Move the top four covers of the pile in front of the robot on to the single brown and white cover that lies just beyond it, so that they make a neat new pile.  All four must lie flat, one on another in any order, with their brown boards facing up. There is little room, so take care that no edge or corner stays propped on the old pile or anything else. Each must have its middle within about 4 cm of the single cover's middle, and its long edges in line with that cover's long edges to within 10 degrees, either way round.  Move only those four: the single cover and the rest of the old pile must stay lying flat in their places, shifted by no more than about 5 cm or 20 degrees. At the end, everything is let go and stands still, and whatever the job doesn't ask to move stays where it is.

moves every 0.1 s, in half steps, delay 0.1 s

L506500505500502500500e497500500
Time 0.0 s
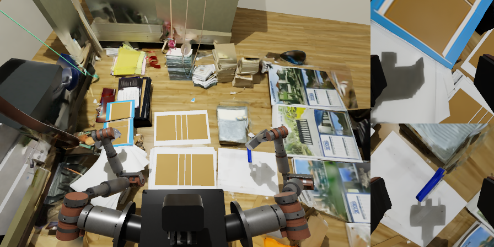C565 R617801358502597526579483559072e651774286 L385799362498596529576483563072e416781291

L525500519502508499500e493502501
L546502533504516499500e486506498
L573508542504524499500e479510496
L599518542503532498500e474510495
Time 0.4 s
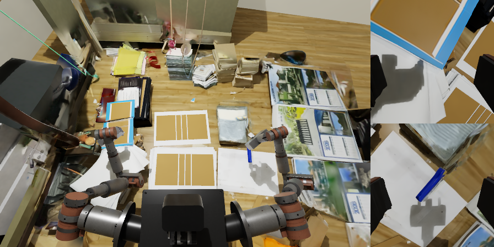C565 R617801358502597525579483559072e651774286 L392799367501595531580480557072e414782291

L619530532500536497500e471512495
L639542513496540495500e467514493
L656558486489542493500e462514494
L661576454482542493500e464512493
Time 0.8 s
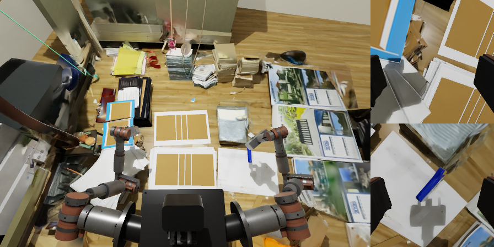C565 R617801358502597525579483559072e651774286 L419807372513595529591477534072e408784290

L657590419478542494500e464512490
L646602385471540495500e465512487
L625608355466536499500e467512487
L601606336464532500500e469510486
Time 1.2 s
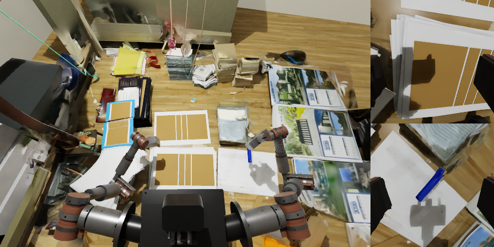C565 R617801358502597525579483559072e651774286 L452826353524597506596476511072e400787287

L574600324462528504500e472510486
L546588328464522505500e476508486
L526572341468518507500e479508486
L509556364472512509500e484506489
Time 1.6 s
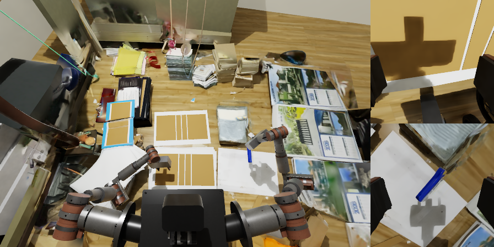C565 R617801358502597525579483559072e651774286 L467846317521595476598479499072e395789284

L500540396479510506500e487504493
L499522440488506504500e492502496
L500508477e500500500
L499502496
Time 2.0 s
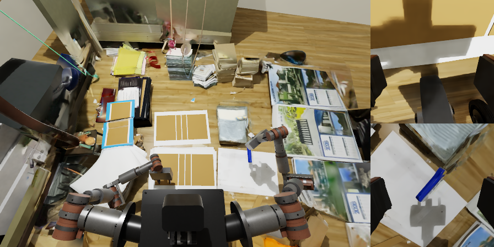C565 R617801358502597525579483559072e651774286 L467853299515591463598482496072e392790282

hold
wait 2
R494506499498502501500e497502500
R474522495495506506500e488508497
R444544490491510515500e474516495
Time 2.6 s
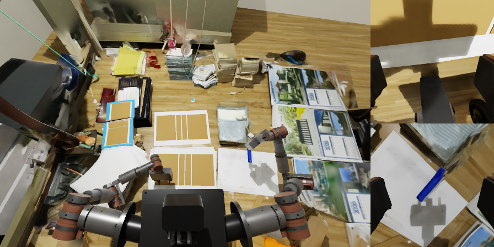C565 R616802357501597524579484559072e650775286 L467854299515591462598482496072e393790282

R417564484486514518500e461524492
R392580472482518522500e450528491
R369590462478520524500e442532487
R350596447474522525500e433532486
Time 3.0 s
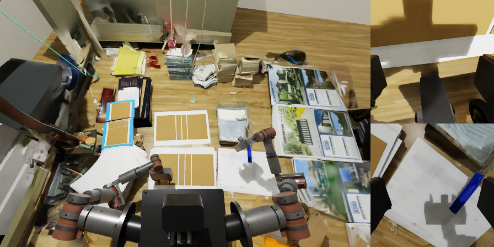C565 R597817353490598514587502549072e641780285 L467854299515591462598482496072e393790282

R333596432470524523500e425530485
R323592415468524520500e419528484
R317584401468524517500e418524482
R319574387467522513500e417520481
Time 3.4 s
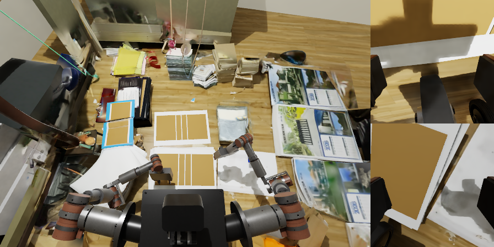C565 R561837338474597496593526528072e626786281 L467854299515591462598482496072e393790282

R329562380469520509500e418516482
R338550375472518506500e423512482
R354540377475516504500e429508484
R373530386478512502500e435504487
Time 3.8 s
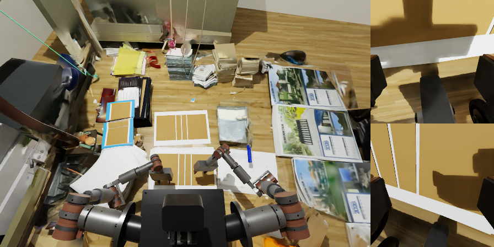C565 R526850313466592480593535505072e610789278 L467854299515591462598482496072e393790282

R396522398482510499500e443500488
R418514417486508498500e453500491
R444510437490504500500e467498493
R468504462494502499500e482500496
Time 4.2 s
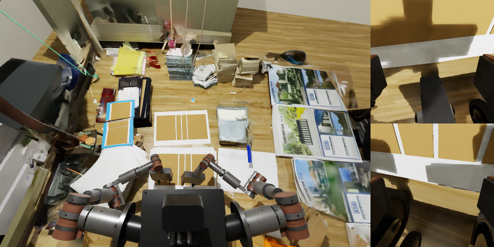C565 R506854293465589471594535494072e599789275 L467854299515591462598482496072e393790282

R489502486e492500499
hold
hold
hold
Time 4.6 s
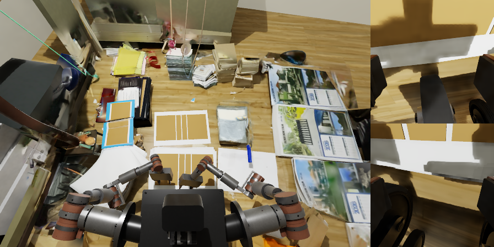C565 R503855290465589470594534492072e597789275 L467854299515591462598482496072e393790282

hold
R499508498501500502460
R496514495502500503460
R499512496502500503460
R499512496501500502463
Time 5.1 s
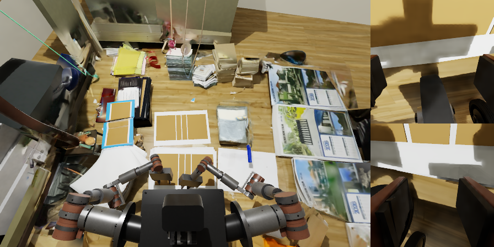C565 R502856290463589471593536492029e597789274 L467854299515591462598482496072e393790282

R500512497503500500478
R499512496504500502500
R499512496
R500512497501500502500
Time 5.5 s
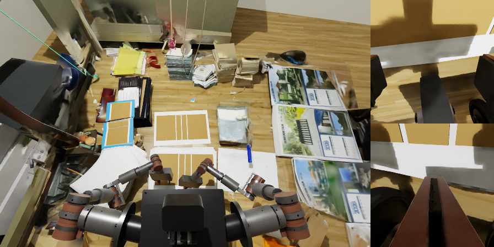C565 R502858289462589473593537493000e598790272 L467854299515591462598482496072e393790282

R499510498
R499508496501498502500
R500508497
R500508497501500502500
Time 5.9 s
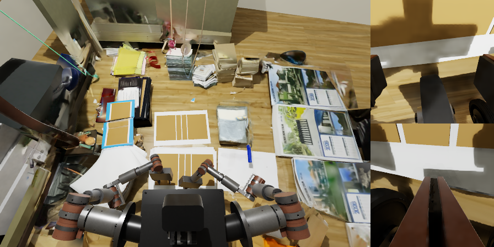C565 R502860289461589474592538494000e598790271 L467854299515591462598482496072e393790282

R499506498
R500506497501500502500
R499506498
R500506497
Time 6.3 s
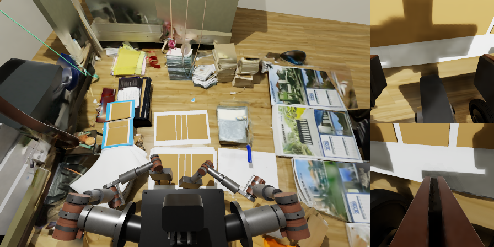C565 R502862289460588475592539494000e599791271 L467854299515591462598482496072e393790282

R500504500
R500504500503500500500
R500504500
R500504497
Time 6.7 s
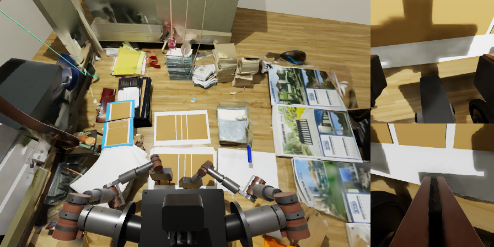C565 R502863288460589476592540495000e599791270 L467854299515591462598482496072e393790282

R500504497
R500506497501500502500
R499506498
R499504498
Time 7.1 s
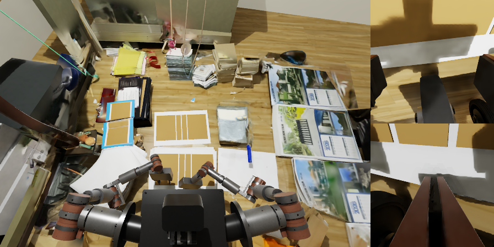C565 R501863288460588476591540495000e599791269 L467854299515591462598482496072e393790282

R502504499
R502504499501500502500
hold
hold
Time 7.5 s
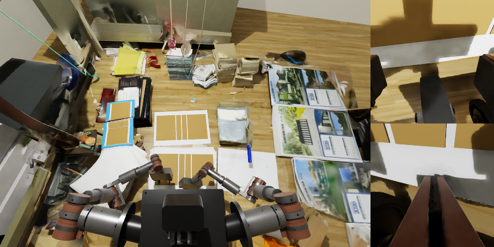C565 R502864288459588477591541495000e600791269 L467854299515591462598482496072e393790282

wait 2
R500502500
R500504500
hold
R500504500
R500506500
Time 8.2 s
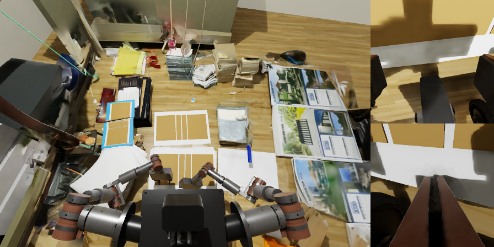C565 R502865288459588477591541495000e600791269 L467854299515591462598482496072e393790282

R500506500
R500504500
hold
hold
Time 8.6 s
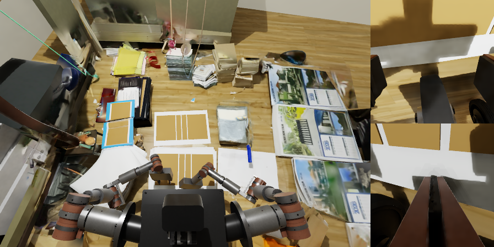C565 R502866288459588477591541495000e600791269 L467854299515591462598482496072e392790282

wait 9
R500496500 L499504496500500500460
R502492499 L498508494500500500460
R501496489496498501500 L497510492500500500460
R500498480493496501500 L497508492500500500463
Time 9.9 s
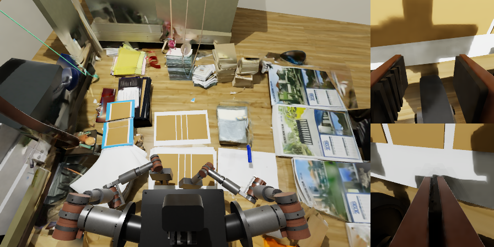C565 R501865288459588476591541495000e600791269 L467854298515591462598482497030e392790282

R500500477489494499500 L497510492500500500478
R500500477486494501500 L498510491
R498498478484494502500 L498510491
R500498480483494501500 L497510492
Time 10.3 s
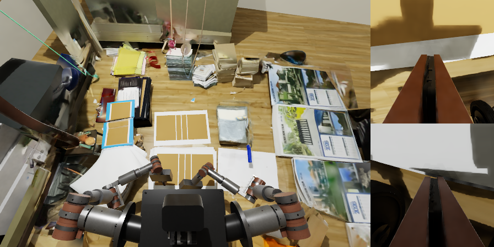C565 R502865282460585467591541495000e598791269 L467856297515591463598482497000e391791281

R499502486487494500500 L497510492
R500506490493496501500 L497508492
R499510496 L497508492
R499514498 L497510492
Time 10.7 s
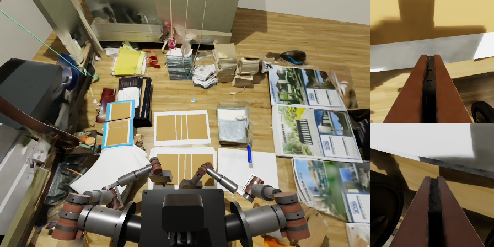C565 R502866279461582458591541496000e596790271 L466858295515591463598482497000e391791279

R499512498 L498510491
R500510500 L497510492
R500506513507504499500 L497508492
R499502521514506499500 L497508492
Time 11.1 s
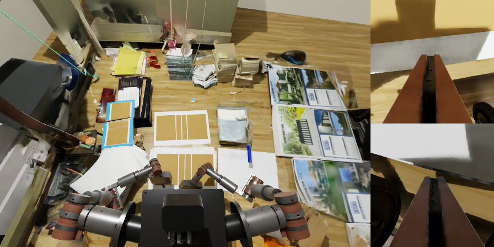C565 R502868279461583459591541495000e596790270 L466860294515591463598482497000e390792278

R501502517514506499500 L498506494
R503502513512506499500 L498508494
R502502516513506500500 L498508494
R501502512507504499500 L498506497
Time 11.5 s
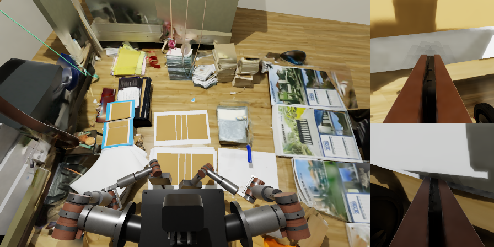C565 R501868283459586469591541496000e598791269 L465862292515591463598482497000e390792277

R502502509504502499500 L499504496
R500500513506502501500 L498506494
R501500512 L498506494
R501502512504502499500 L499506498
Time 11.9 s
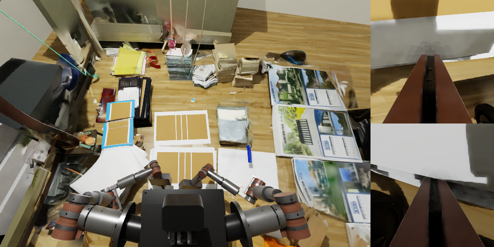C565 R501868285459587473591542496000e599791268 L465863291515591463598482497000e389792276

R500500513504502499500 L500506500
R501500512504502499500 L500506500
R500500510 L500506500
R500500510503502500500 L500504500
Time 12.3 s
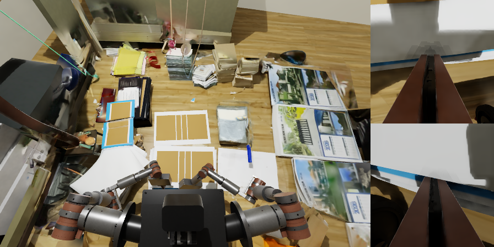C565 R501868287459588477591541496000e599791268 L465864291515591463598482497000e389792276

R502500509 L500504500
R501502507503502500500
R501502507 L500504500e505502491
R502502506503502498500 Le505502491
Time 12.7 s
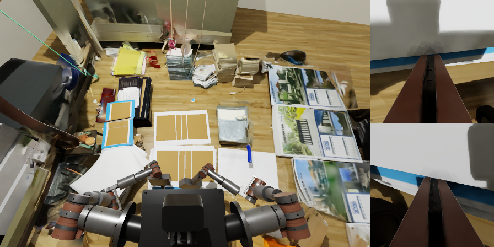C565 R501868289458588479591542496000e599791268 L464865291515592463598482496000e389792276

R502500506 L500502497
R501500504
R501500504 L500502500
R499500506503500500500 L500504500
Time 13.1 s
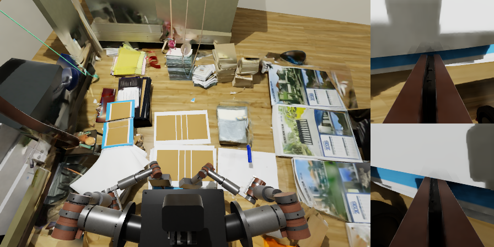C565 R502868290459589480591541496000e599791268 L464866291515592463598482496000e390793275

R501502507
R502502506 L500502500
R501500504503502500500 L500504500
R501500507
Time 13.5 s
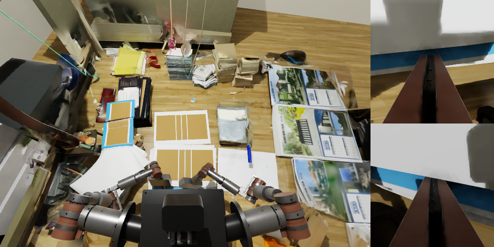C565 R501868291459589481591541496000e599791268 L464866291515592462598483496000e390793275

R501502504 L500502500
R499500506 L500504500
R501500504502502499500
hold
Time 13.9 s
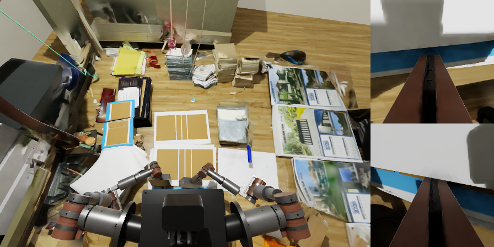C565 R502868292459589483591541496000e600791268 L464867291515592462598483496000e390793275

hold
hold
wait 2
L500504500
L500506500
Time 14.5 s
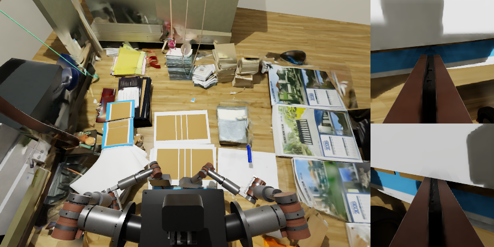C565 R502868292459590483591541496000e600791268 L464867291515592462598482496000e390793275

L500504500
hold
L500504500
L500506500
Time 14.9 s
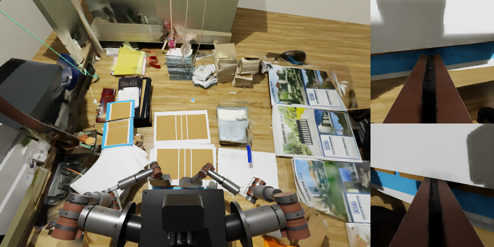C565 R502868292459590483591541496000e600791268 L464868291515591462598482496000e390793275

L500504500
L500504500
L500504500
L500500500
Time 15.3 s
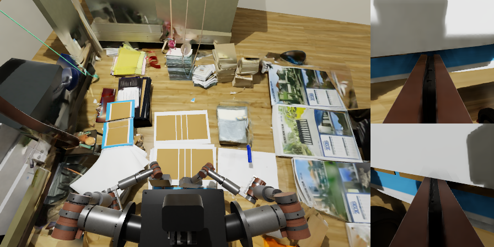C565 R502868292459590483591541496000e600791268 L464869291515591462598483496000e390793275

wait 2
L497498500
L497496500
hold
L500500500
L500502500
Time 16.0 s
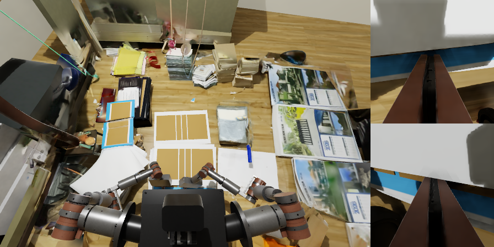C565 R502868292459590483591541496000e600791268 L465868291515591462598482496000e390793275

hold
hold
hold
hold
L500502500
L500504500
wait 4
R500500503
R501500507503500500500
R500500510506502501500
R501502512
R501502514504502499500
R500500520507502499500
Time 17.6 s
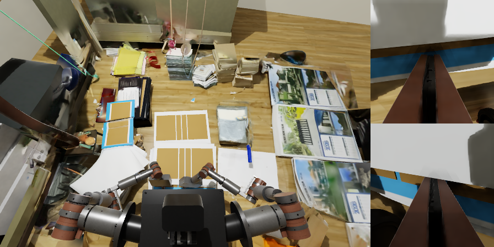C565 R502869294459590486591541496000e600791268 L465869291515591462598482496000e390793275

R499500521508504501500
R500502520507504499500
R502502519507502499500
R500500520507502499500
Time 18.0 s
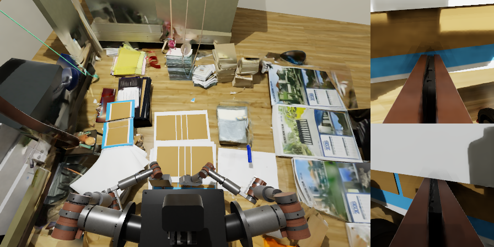C565 R502869299458591493591541496000e600791268 L465869291515591462598482496000e390793275

R500500520507504499500
R500500520507504499500
R500500520
R502500522
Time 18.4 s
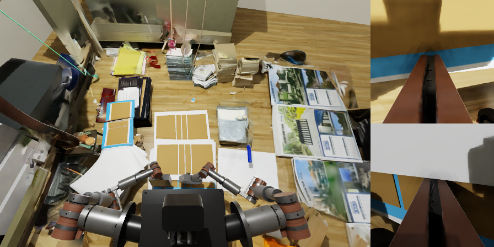C565 R502869302459591498591541496000e600791268 L465869291515591462598482496000e390793275

R502500522
R500500523
R500500523
R500500523
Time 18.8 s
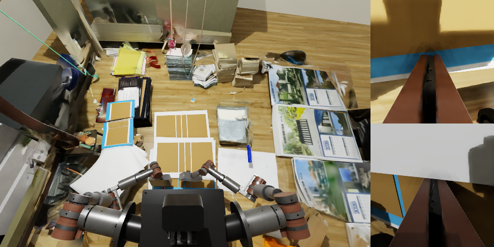C565 R502869307459591498591541495000e599791271 L465869291515591462598482496000e390793275

R502500522
R502498522
R500498523
R500500523
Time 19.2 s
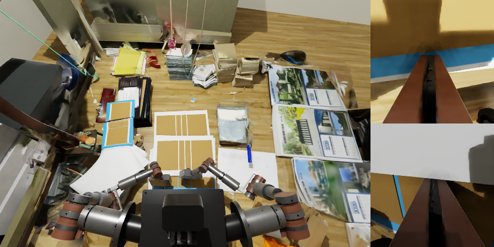C565 R502869311459591498591541495000e599790274 L465869291515591462598482496000e390793275

R500500523
R500500520
R502500522
R500498523
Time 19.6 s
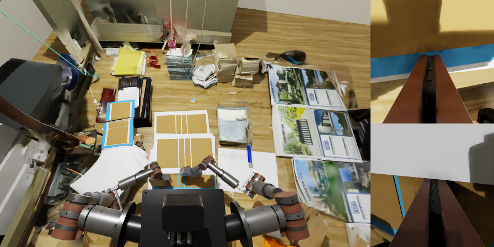C565 R502869315459591498591541495000e597789276 L465869291515591462598482496000e390793275

R500498523
R502500522
R502500522
R500498523
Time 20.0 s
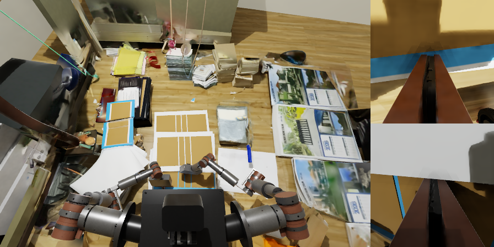C565 R503869320459591498591541495000e596788279 L465869291515591462598482496000e390793275

R500498523
R500500523
R500500523
R500498523
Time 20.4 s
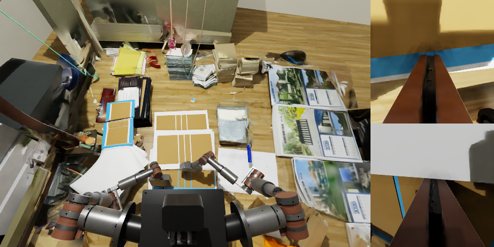C565 R503869324459591498591541495000e595787282 L465869291515591462598482496000e390793275

R502496522
R502494522
R500494523
R500494523
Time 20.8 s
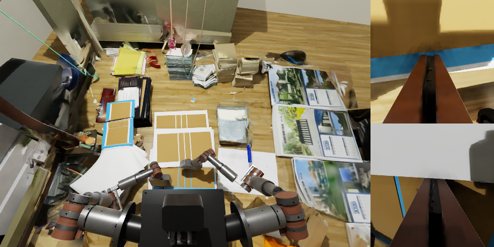C565 R503869328459591498591541495000e594785284 L465869291515591462598482496000e390793275

R500494523
R500494520
R501490517504502499500
R498486514507502499500
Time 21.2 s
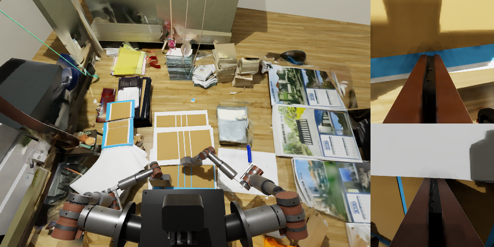C565 R503867333459591499591541495000e593784287 L465869291515591462598482496000e390793275

R497482510508502501500 L500496500
R501482507507504499500 L499490498
R502480503507504499500 L501478504
R498476501508502501500 L502468509
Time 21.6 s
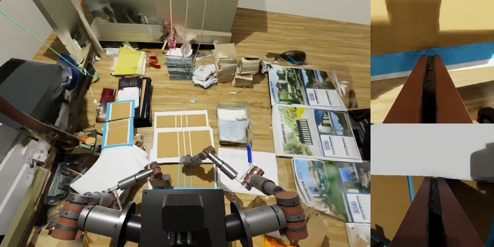C565 R503863336459591506591541495000e595785286 L464867291515591462598483496000e390793275

R499480498507502499500 L503470510
R500484497504502499500 L503474510
R500488497504502499500 L503476510
R499488498506502501500 L503476510
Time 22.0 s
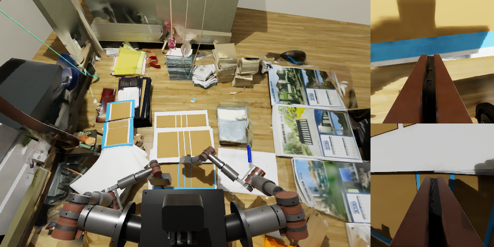C565 R503859335459591511591541496000e597786284 L464862292514591462598483496000e390792276

R499490498 L503478510
R500494500 L502488506
R500494500502502499500 L501490504
R500494500 L501488507
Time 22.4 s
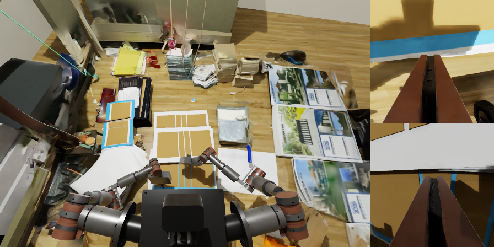C565 R503857335459590513591541496000e598786284 L465858293514591462598483496000e390792277

R500494500503500500500 L502486509
R500494500 L502486506
R500496500 L502488506
R498496501503502500500 L502490506
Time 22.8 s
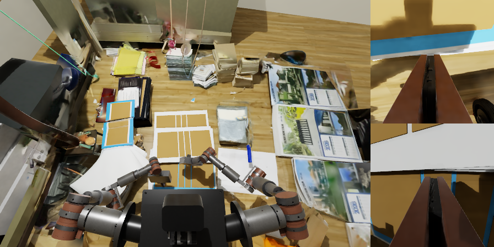C565 R503856335460590514591541496000e598786283 L465855295514591462598483496000e391791278

R498496501 L502490506
R500496500 L501492504
L501492504
R500498500 L502494503
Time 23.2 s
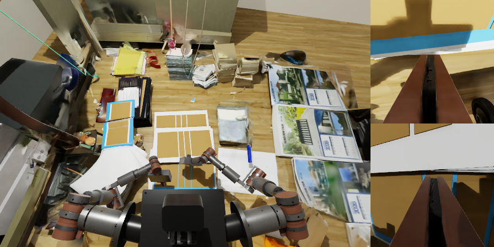C565 R503855335460590516591542496000e598787283 L465853296514591462598483496000e391791279

R500496500 L502494503
L501494502
R500498500502500499500 L500494503
L501496504
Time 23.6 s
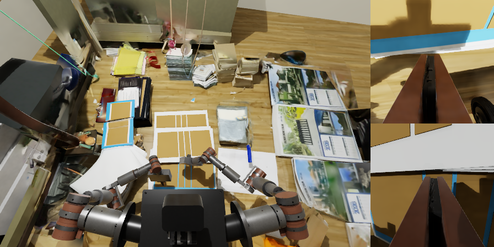C565 R503855335460590516591541496000e598787283 L465852296514591462598483496000e391791280

R498498501 L501496504
R500498500 L501496502
R500498500 L501496502
R500498500501502502500 L501496502
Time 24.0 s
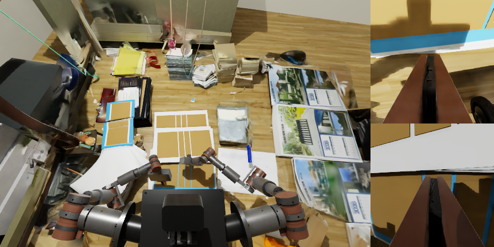C565 R503855335460590516591541496000e599787283 L465851297514591462598483496000e391791280

R500498500 L501496502
R500498500 L500496503
R500496500 L500496503
L502494503
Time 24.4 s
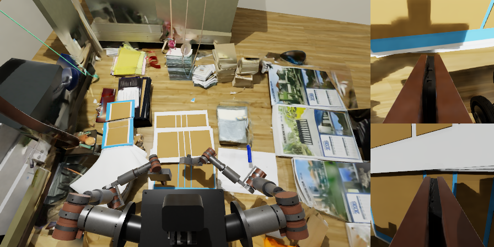C565 R503854335460590517591541496000e599787282 L465850297514591462598483496000e392791281

L501496502
hold
hold
hold
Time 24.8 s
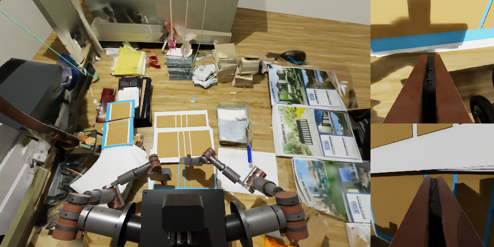C565 R503854335460590517591542496000e599787283 L465850297514591462598483496000e392791281

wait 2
R502498503511488491540
R506498505519476485540
R508498507519470483540
R508498507519470483532
R506496508521472484520
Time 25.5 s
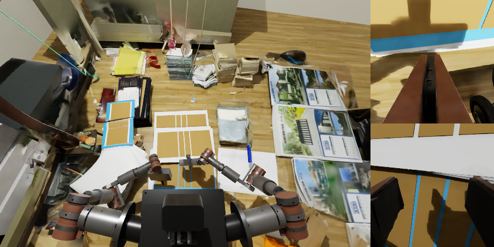C565 R504854336466591522594531516059e599785285 L465850297514591462598483496000e392791281

R508498507521472481505
R508498507521470481500
R506498505521470484500
R508498507519470483500
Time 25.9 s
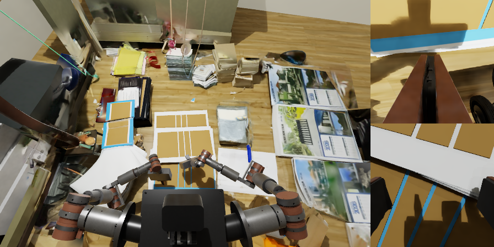C565 R506854337473592529591514539071e599783289 L465850297514591462598483496000e392791281

R508498507519472483500
R506496508521472484500
R506498505519470483500
R508498507519470483500
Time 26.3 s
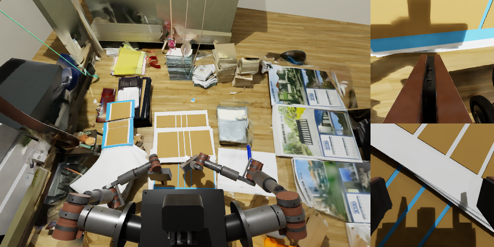C565 R508854338477590537581496559071e600782292 L465850297514591462598483496000e392791281

R508496507521472484500
R508498507521472481500
R506498505521470481500
R506496505521470484500
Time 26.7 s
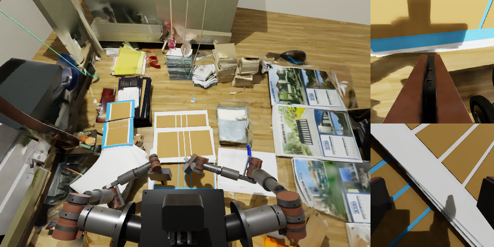C565 R510853339480587546564476573071e601780295 L465850297514591462598483496000e392791281

R509498505519472483500
R508500507519472483500
R505498506519470483500
R506498505515478486500
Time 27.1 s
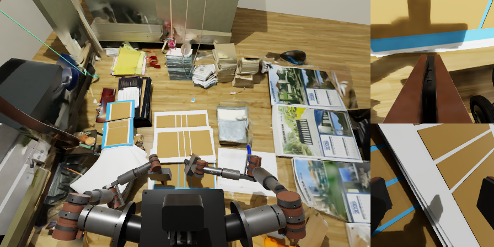C565 R511853340480581555540456580071e602778297 L465850297514591462598483496000e392791281

R506496505508488494500
R505498504505492496500
R506498505505494496500
R505498504505494496500
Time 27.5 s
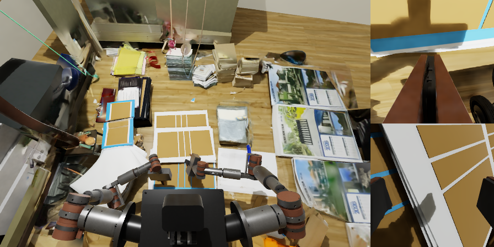C565 R513853341479579557533451581071e604777299 L465850297514591462598483496000e392791281

R505498504505494496500
R504498502505494496500
R504498502505494496500
R504498502503494498500
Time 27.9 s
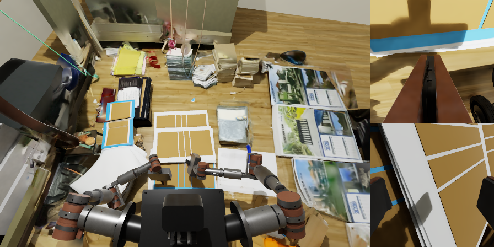C565 R514852342479578559529447580071e605777300 L465850297514591462598483496000e392791281

hold
R501496502510486490500
R498494501518474484500
R498492501519472483500
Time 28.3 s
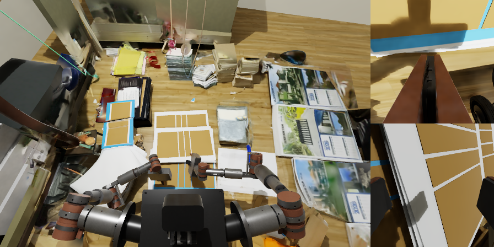C565 R514852342478576561519442579071e606776301 L465850297514591462598483496000e392791281

R500492500519472483500
R500496500513484490500
R500498500503496498500
hold
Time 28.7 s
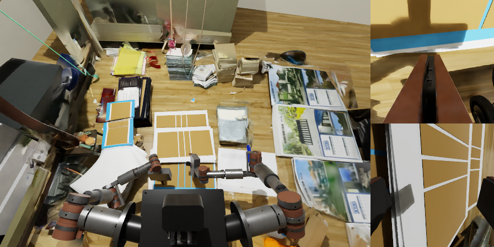C565 R514851342475571566501432574071e606775303 L465850297514591462598483496000e392791281

hold
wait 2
R498512501
R497524502
R498528504502498499500
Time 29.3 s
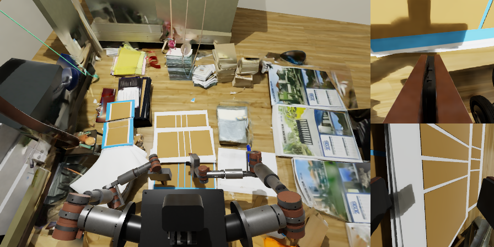C565 R514852343475571566501432574071e606775302 L465850297514591462598483496000e392791281

R498528501
R500524500
R498522501
R498520501
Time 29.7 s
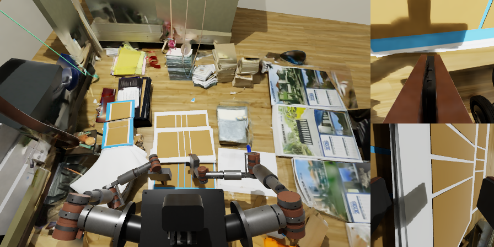C565 R514857344474571566500432573071e604776301 L465850297514591462598483496000e392791281

R501518502
R501514502
R499510506503500500500
R499510508506502501500
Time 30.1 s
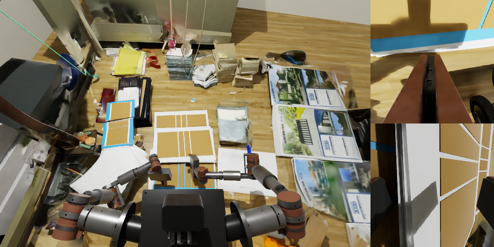C565 R514860344474570566500432573071e603777299 L465850297514591462598483496000e392791281

R501510507
R501506507
R500502510
R500500510502500499500
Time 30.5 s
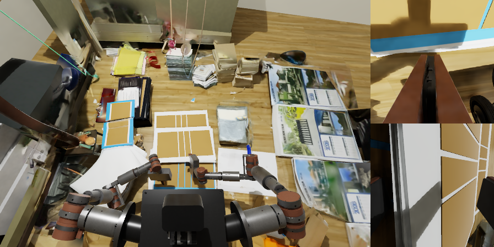C565 R514862345475569568500430572071e602778298 L465850297514591462598483496000e392791281

R500498510
R499500508
R501500507
R501500507
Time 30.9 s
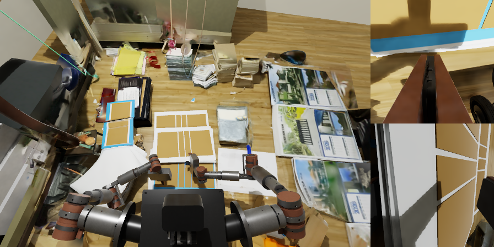C565 R514862347475569568500430571071e601777299 L465850297514591462598483496000e392791281

R501500507
R499500506
R501500504
R501500504
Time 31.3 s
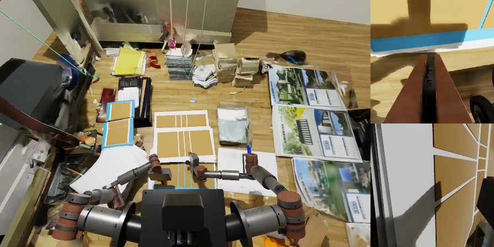C565 R514862348475569568501430571071e601777299 L465850297514591462598483496000e392791281

R499500506
R499500506
R501500504
R500494503
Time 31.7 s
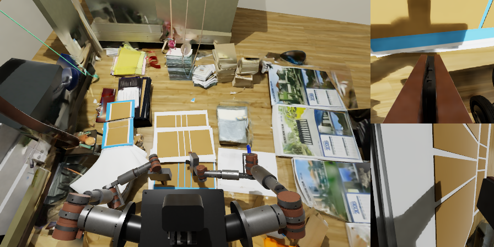C565 R514863349475569568501430571071e601777300 L465850297514591462598483496000e392791281

R501488502
R501492502
hold
hold
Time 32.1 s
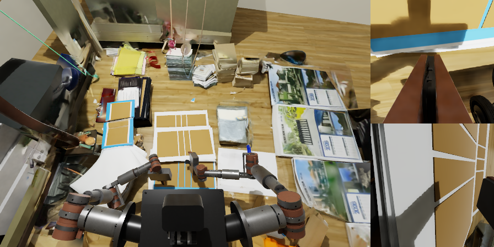C565 R513861349475569568501430571071e601776300 L465850297514591462598483496000e392791281

hold
R500500500500500500493
R500500500500500500493
R500500500500500500485
R500500500500500500485
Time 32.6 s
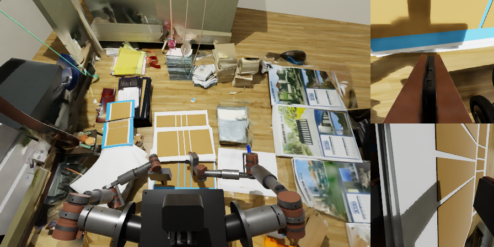C565 R513861349475569568501430571062e601776300 L465850297514591462598483496000e392791281

R500500500500500500485
R500500500500500500485
R500500500500500500485
R500500500500500500485
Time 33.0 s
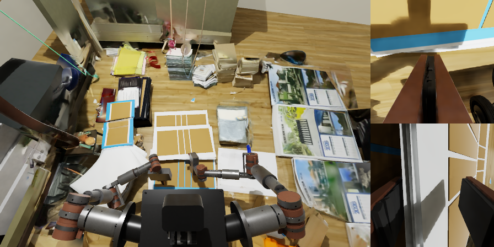C565 R513861349475569568500430571038e601776300 L465850297514591462598483496000e392791281

R500500500500500500485
R500500500500500500485
R500500500500500500485
R500500500500500500485
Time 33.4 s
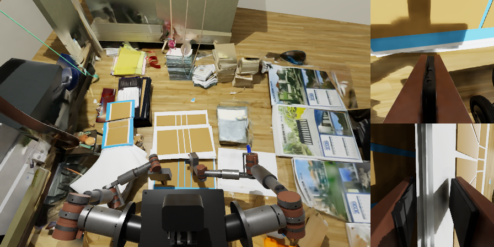C565 R513861349475569568500430571025e601776300 L465850297514591462598483496000e392791281

R500500500500500500493
R500500500500500500493
R500500500500500500493
hold
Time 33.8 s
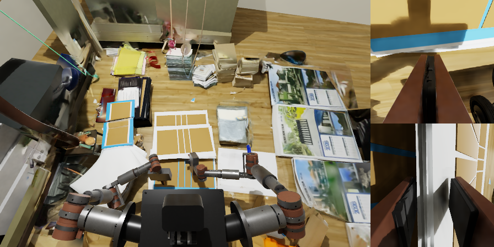C565 R513861349475569568500430571025e601776300 L465850297514591462598483496000e392791281

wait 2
R501500512
R501500524
R502500529
R503500523
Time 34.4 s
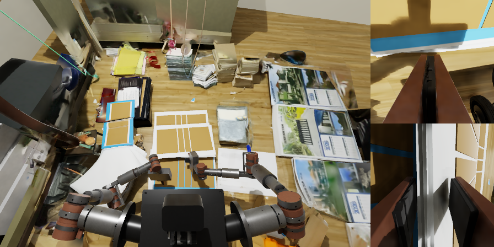C565 R513861352474569568499430571025e601776301 L465850297514591462598483496000e392791281

R502500522
R501500527
R500498530
R500498523
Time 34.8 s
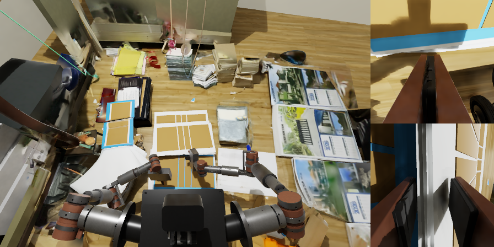C565 R513861358475569568499430571025e601774303 L465850297514591462598483496000e392791281

R502502522
R501504524
R499504528
R500502523
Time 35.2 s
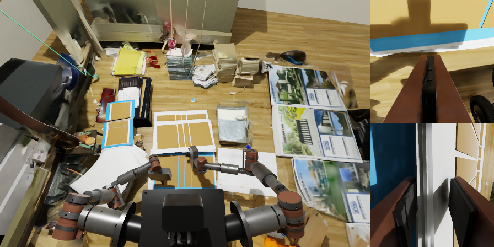C565 R513862364475569568499429571025e599773305 L465850297514591462598483496000e392791281

R500502523500498500490
R500504526
R500502530
R500502523
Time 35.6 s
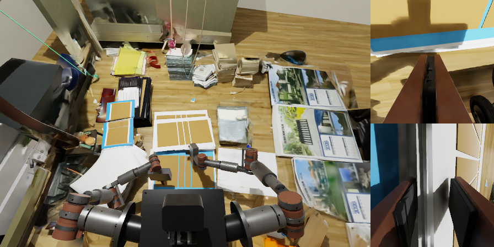C565 R514862368474569568498429571024e598771306 L465850297514591462598483496000e392791281

R500502523500500503490
R500504526
R500504530500498500490
R500502523
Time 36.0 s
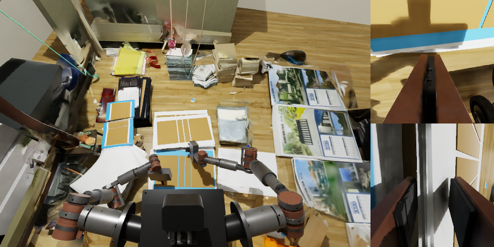C565 R513863373473569568498429571024e596770308 L465850297514591462598483496000e392791281

R500506520497500500490
R499512521494500499490
R500512523
R500508520496500501490
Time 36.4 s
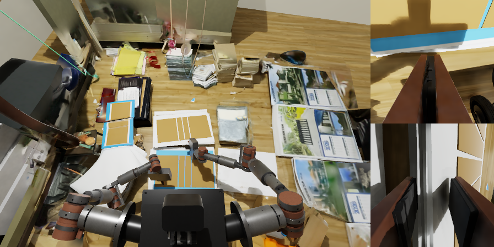C565 R513864379472570566496431572025e593768309 L465850297514591462598483496000e392791281

R499508516
R500504510
R501508507496500501490
R500510510493500501490
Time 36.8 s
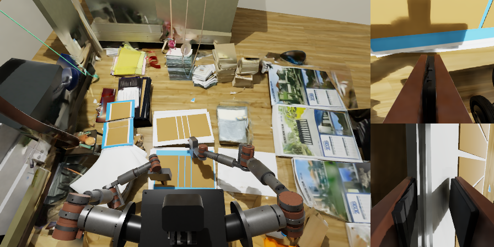C565 R513866381472571564496432573025e591767310 L465850297514591462598483496000e392791281

R501510512496502501490
R500510510496502501490
R501508507
R501506507496500501490
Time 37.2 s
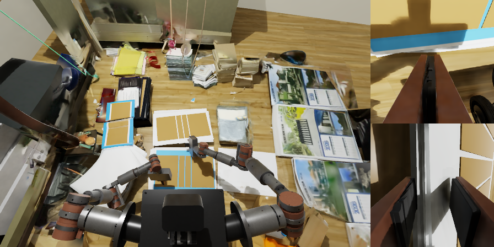C565 R512868383471573562496435576026e588765311 L465850297514591462598483496000e392791281

R499508506
R499506506496502501490
R501506504
R501504504
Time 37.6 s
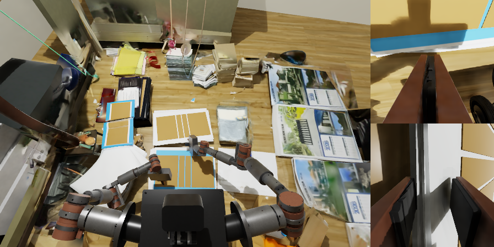C565 R512869385471575560495437577027e585764311 L465850297514591462598483496000e392791281

R500504503
R500504503497500500490
R500504503494500499490
R500504503
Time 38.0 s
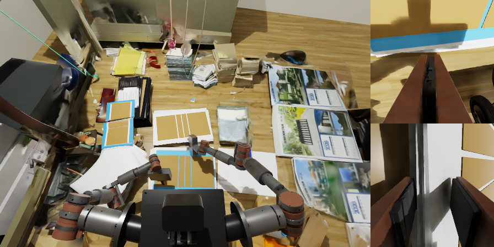C565 R512870385471576558495438578027e583764311 L465850297514591462598483496000e392791281

R500504503
R500504500496502501490
R501504502
R500504503
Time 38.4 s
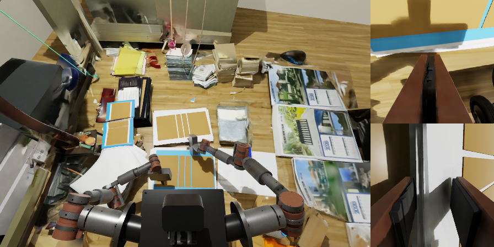C565 R513871386472577557495440579027e581763311 L465850297514591462598483496000e392791281

R500506503496502501490
R500506503
R501504502
R500504500496502501490
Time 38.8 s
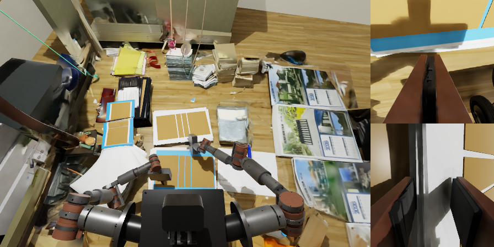C565 R512872386472578556495441580027e579762310 L465850297514591462598483496000e392791281

hold
hold
hold
hold
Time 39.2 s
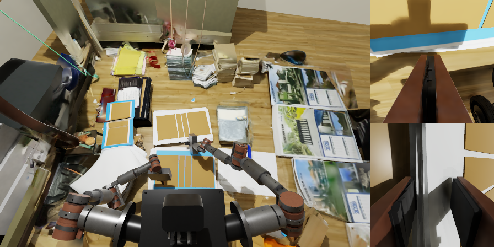C565 R512872387472579554495442581027e578762310 L465850297514591462598483496000e392791281

hold
hold
R500500500500500500514
R500500500500500500514
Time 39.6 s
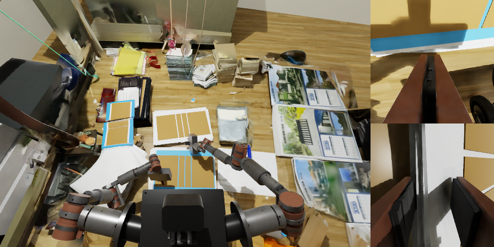C565 R513872387472579554496443582031e578762310 L465850297514591462598483496000e392791281

R501490494502498499506
R500482487
R502466480
R505452474
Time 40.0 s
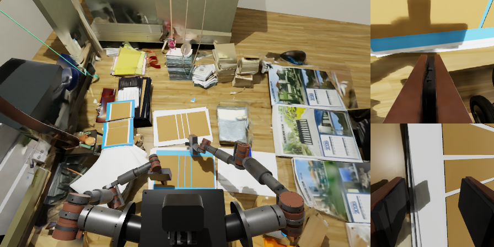C565 R513870384473580554497443582041e584762312 L465850297514591462598483496000e392791281

R506428478
R503410485
R502396496
R503390500
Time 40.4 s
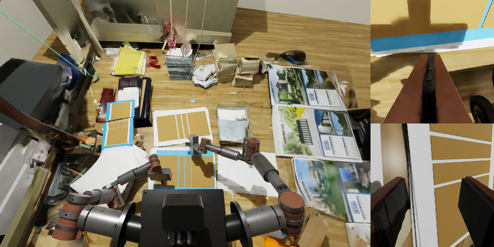C565 R513854379473580554497443582041e598759318 L465850297514591462598483496000e392791281

R501434502
R501482504
hold
hold
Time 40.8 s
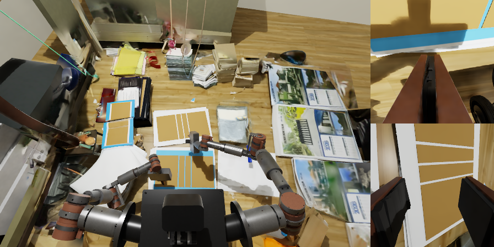C565 R513842379472579554497443582041e603754323 L465850297514591462598483496000e392791281

hold
hold
hold
hold
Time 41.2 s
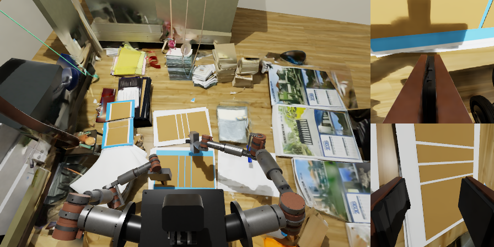C565 R513842380472579554497443582041e603754323 L465850297514591462598483496000e392791281

hold
hold
hold
hold
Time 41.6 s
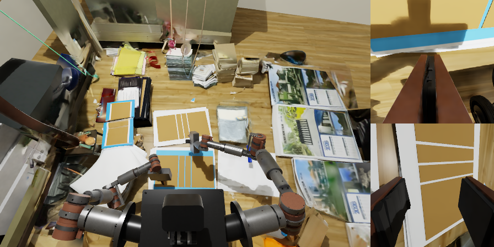C565 R513842380472579554496443582041e603754323 L465850297514591462598483496000e392791281

hold
hold
hold
hold
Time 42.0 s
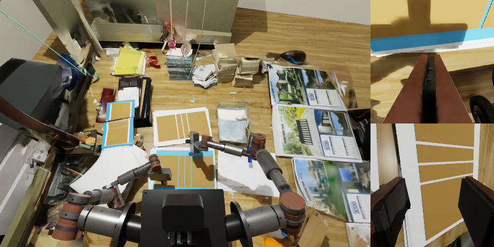C565 R513842380472579554496443582041e603754323 L465850297514591462598483496000e392791281

done
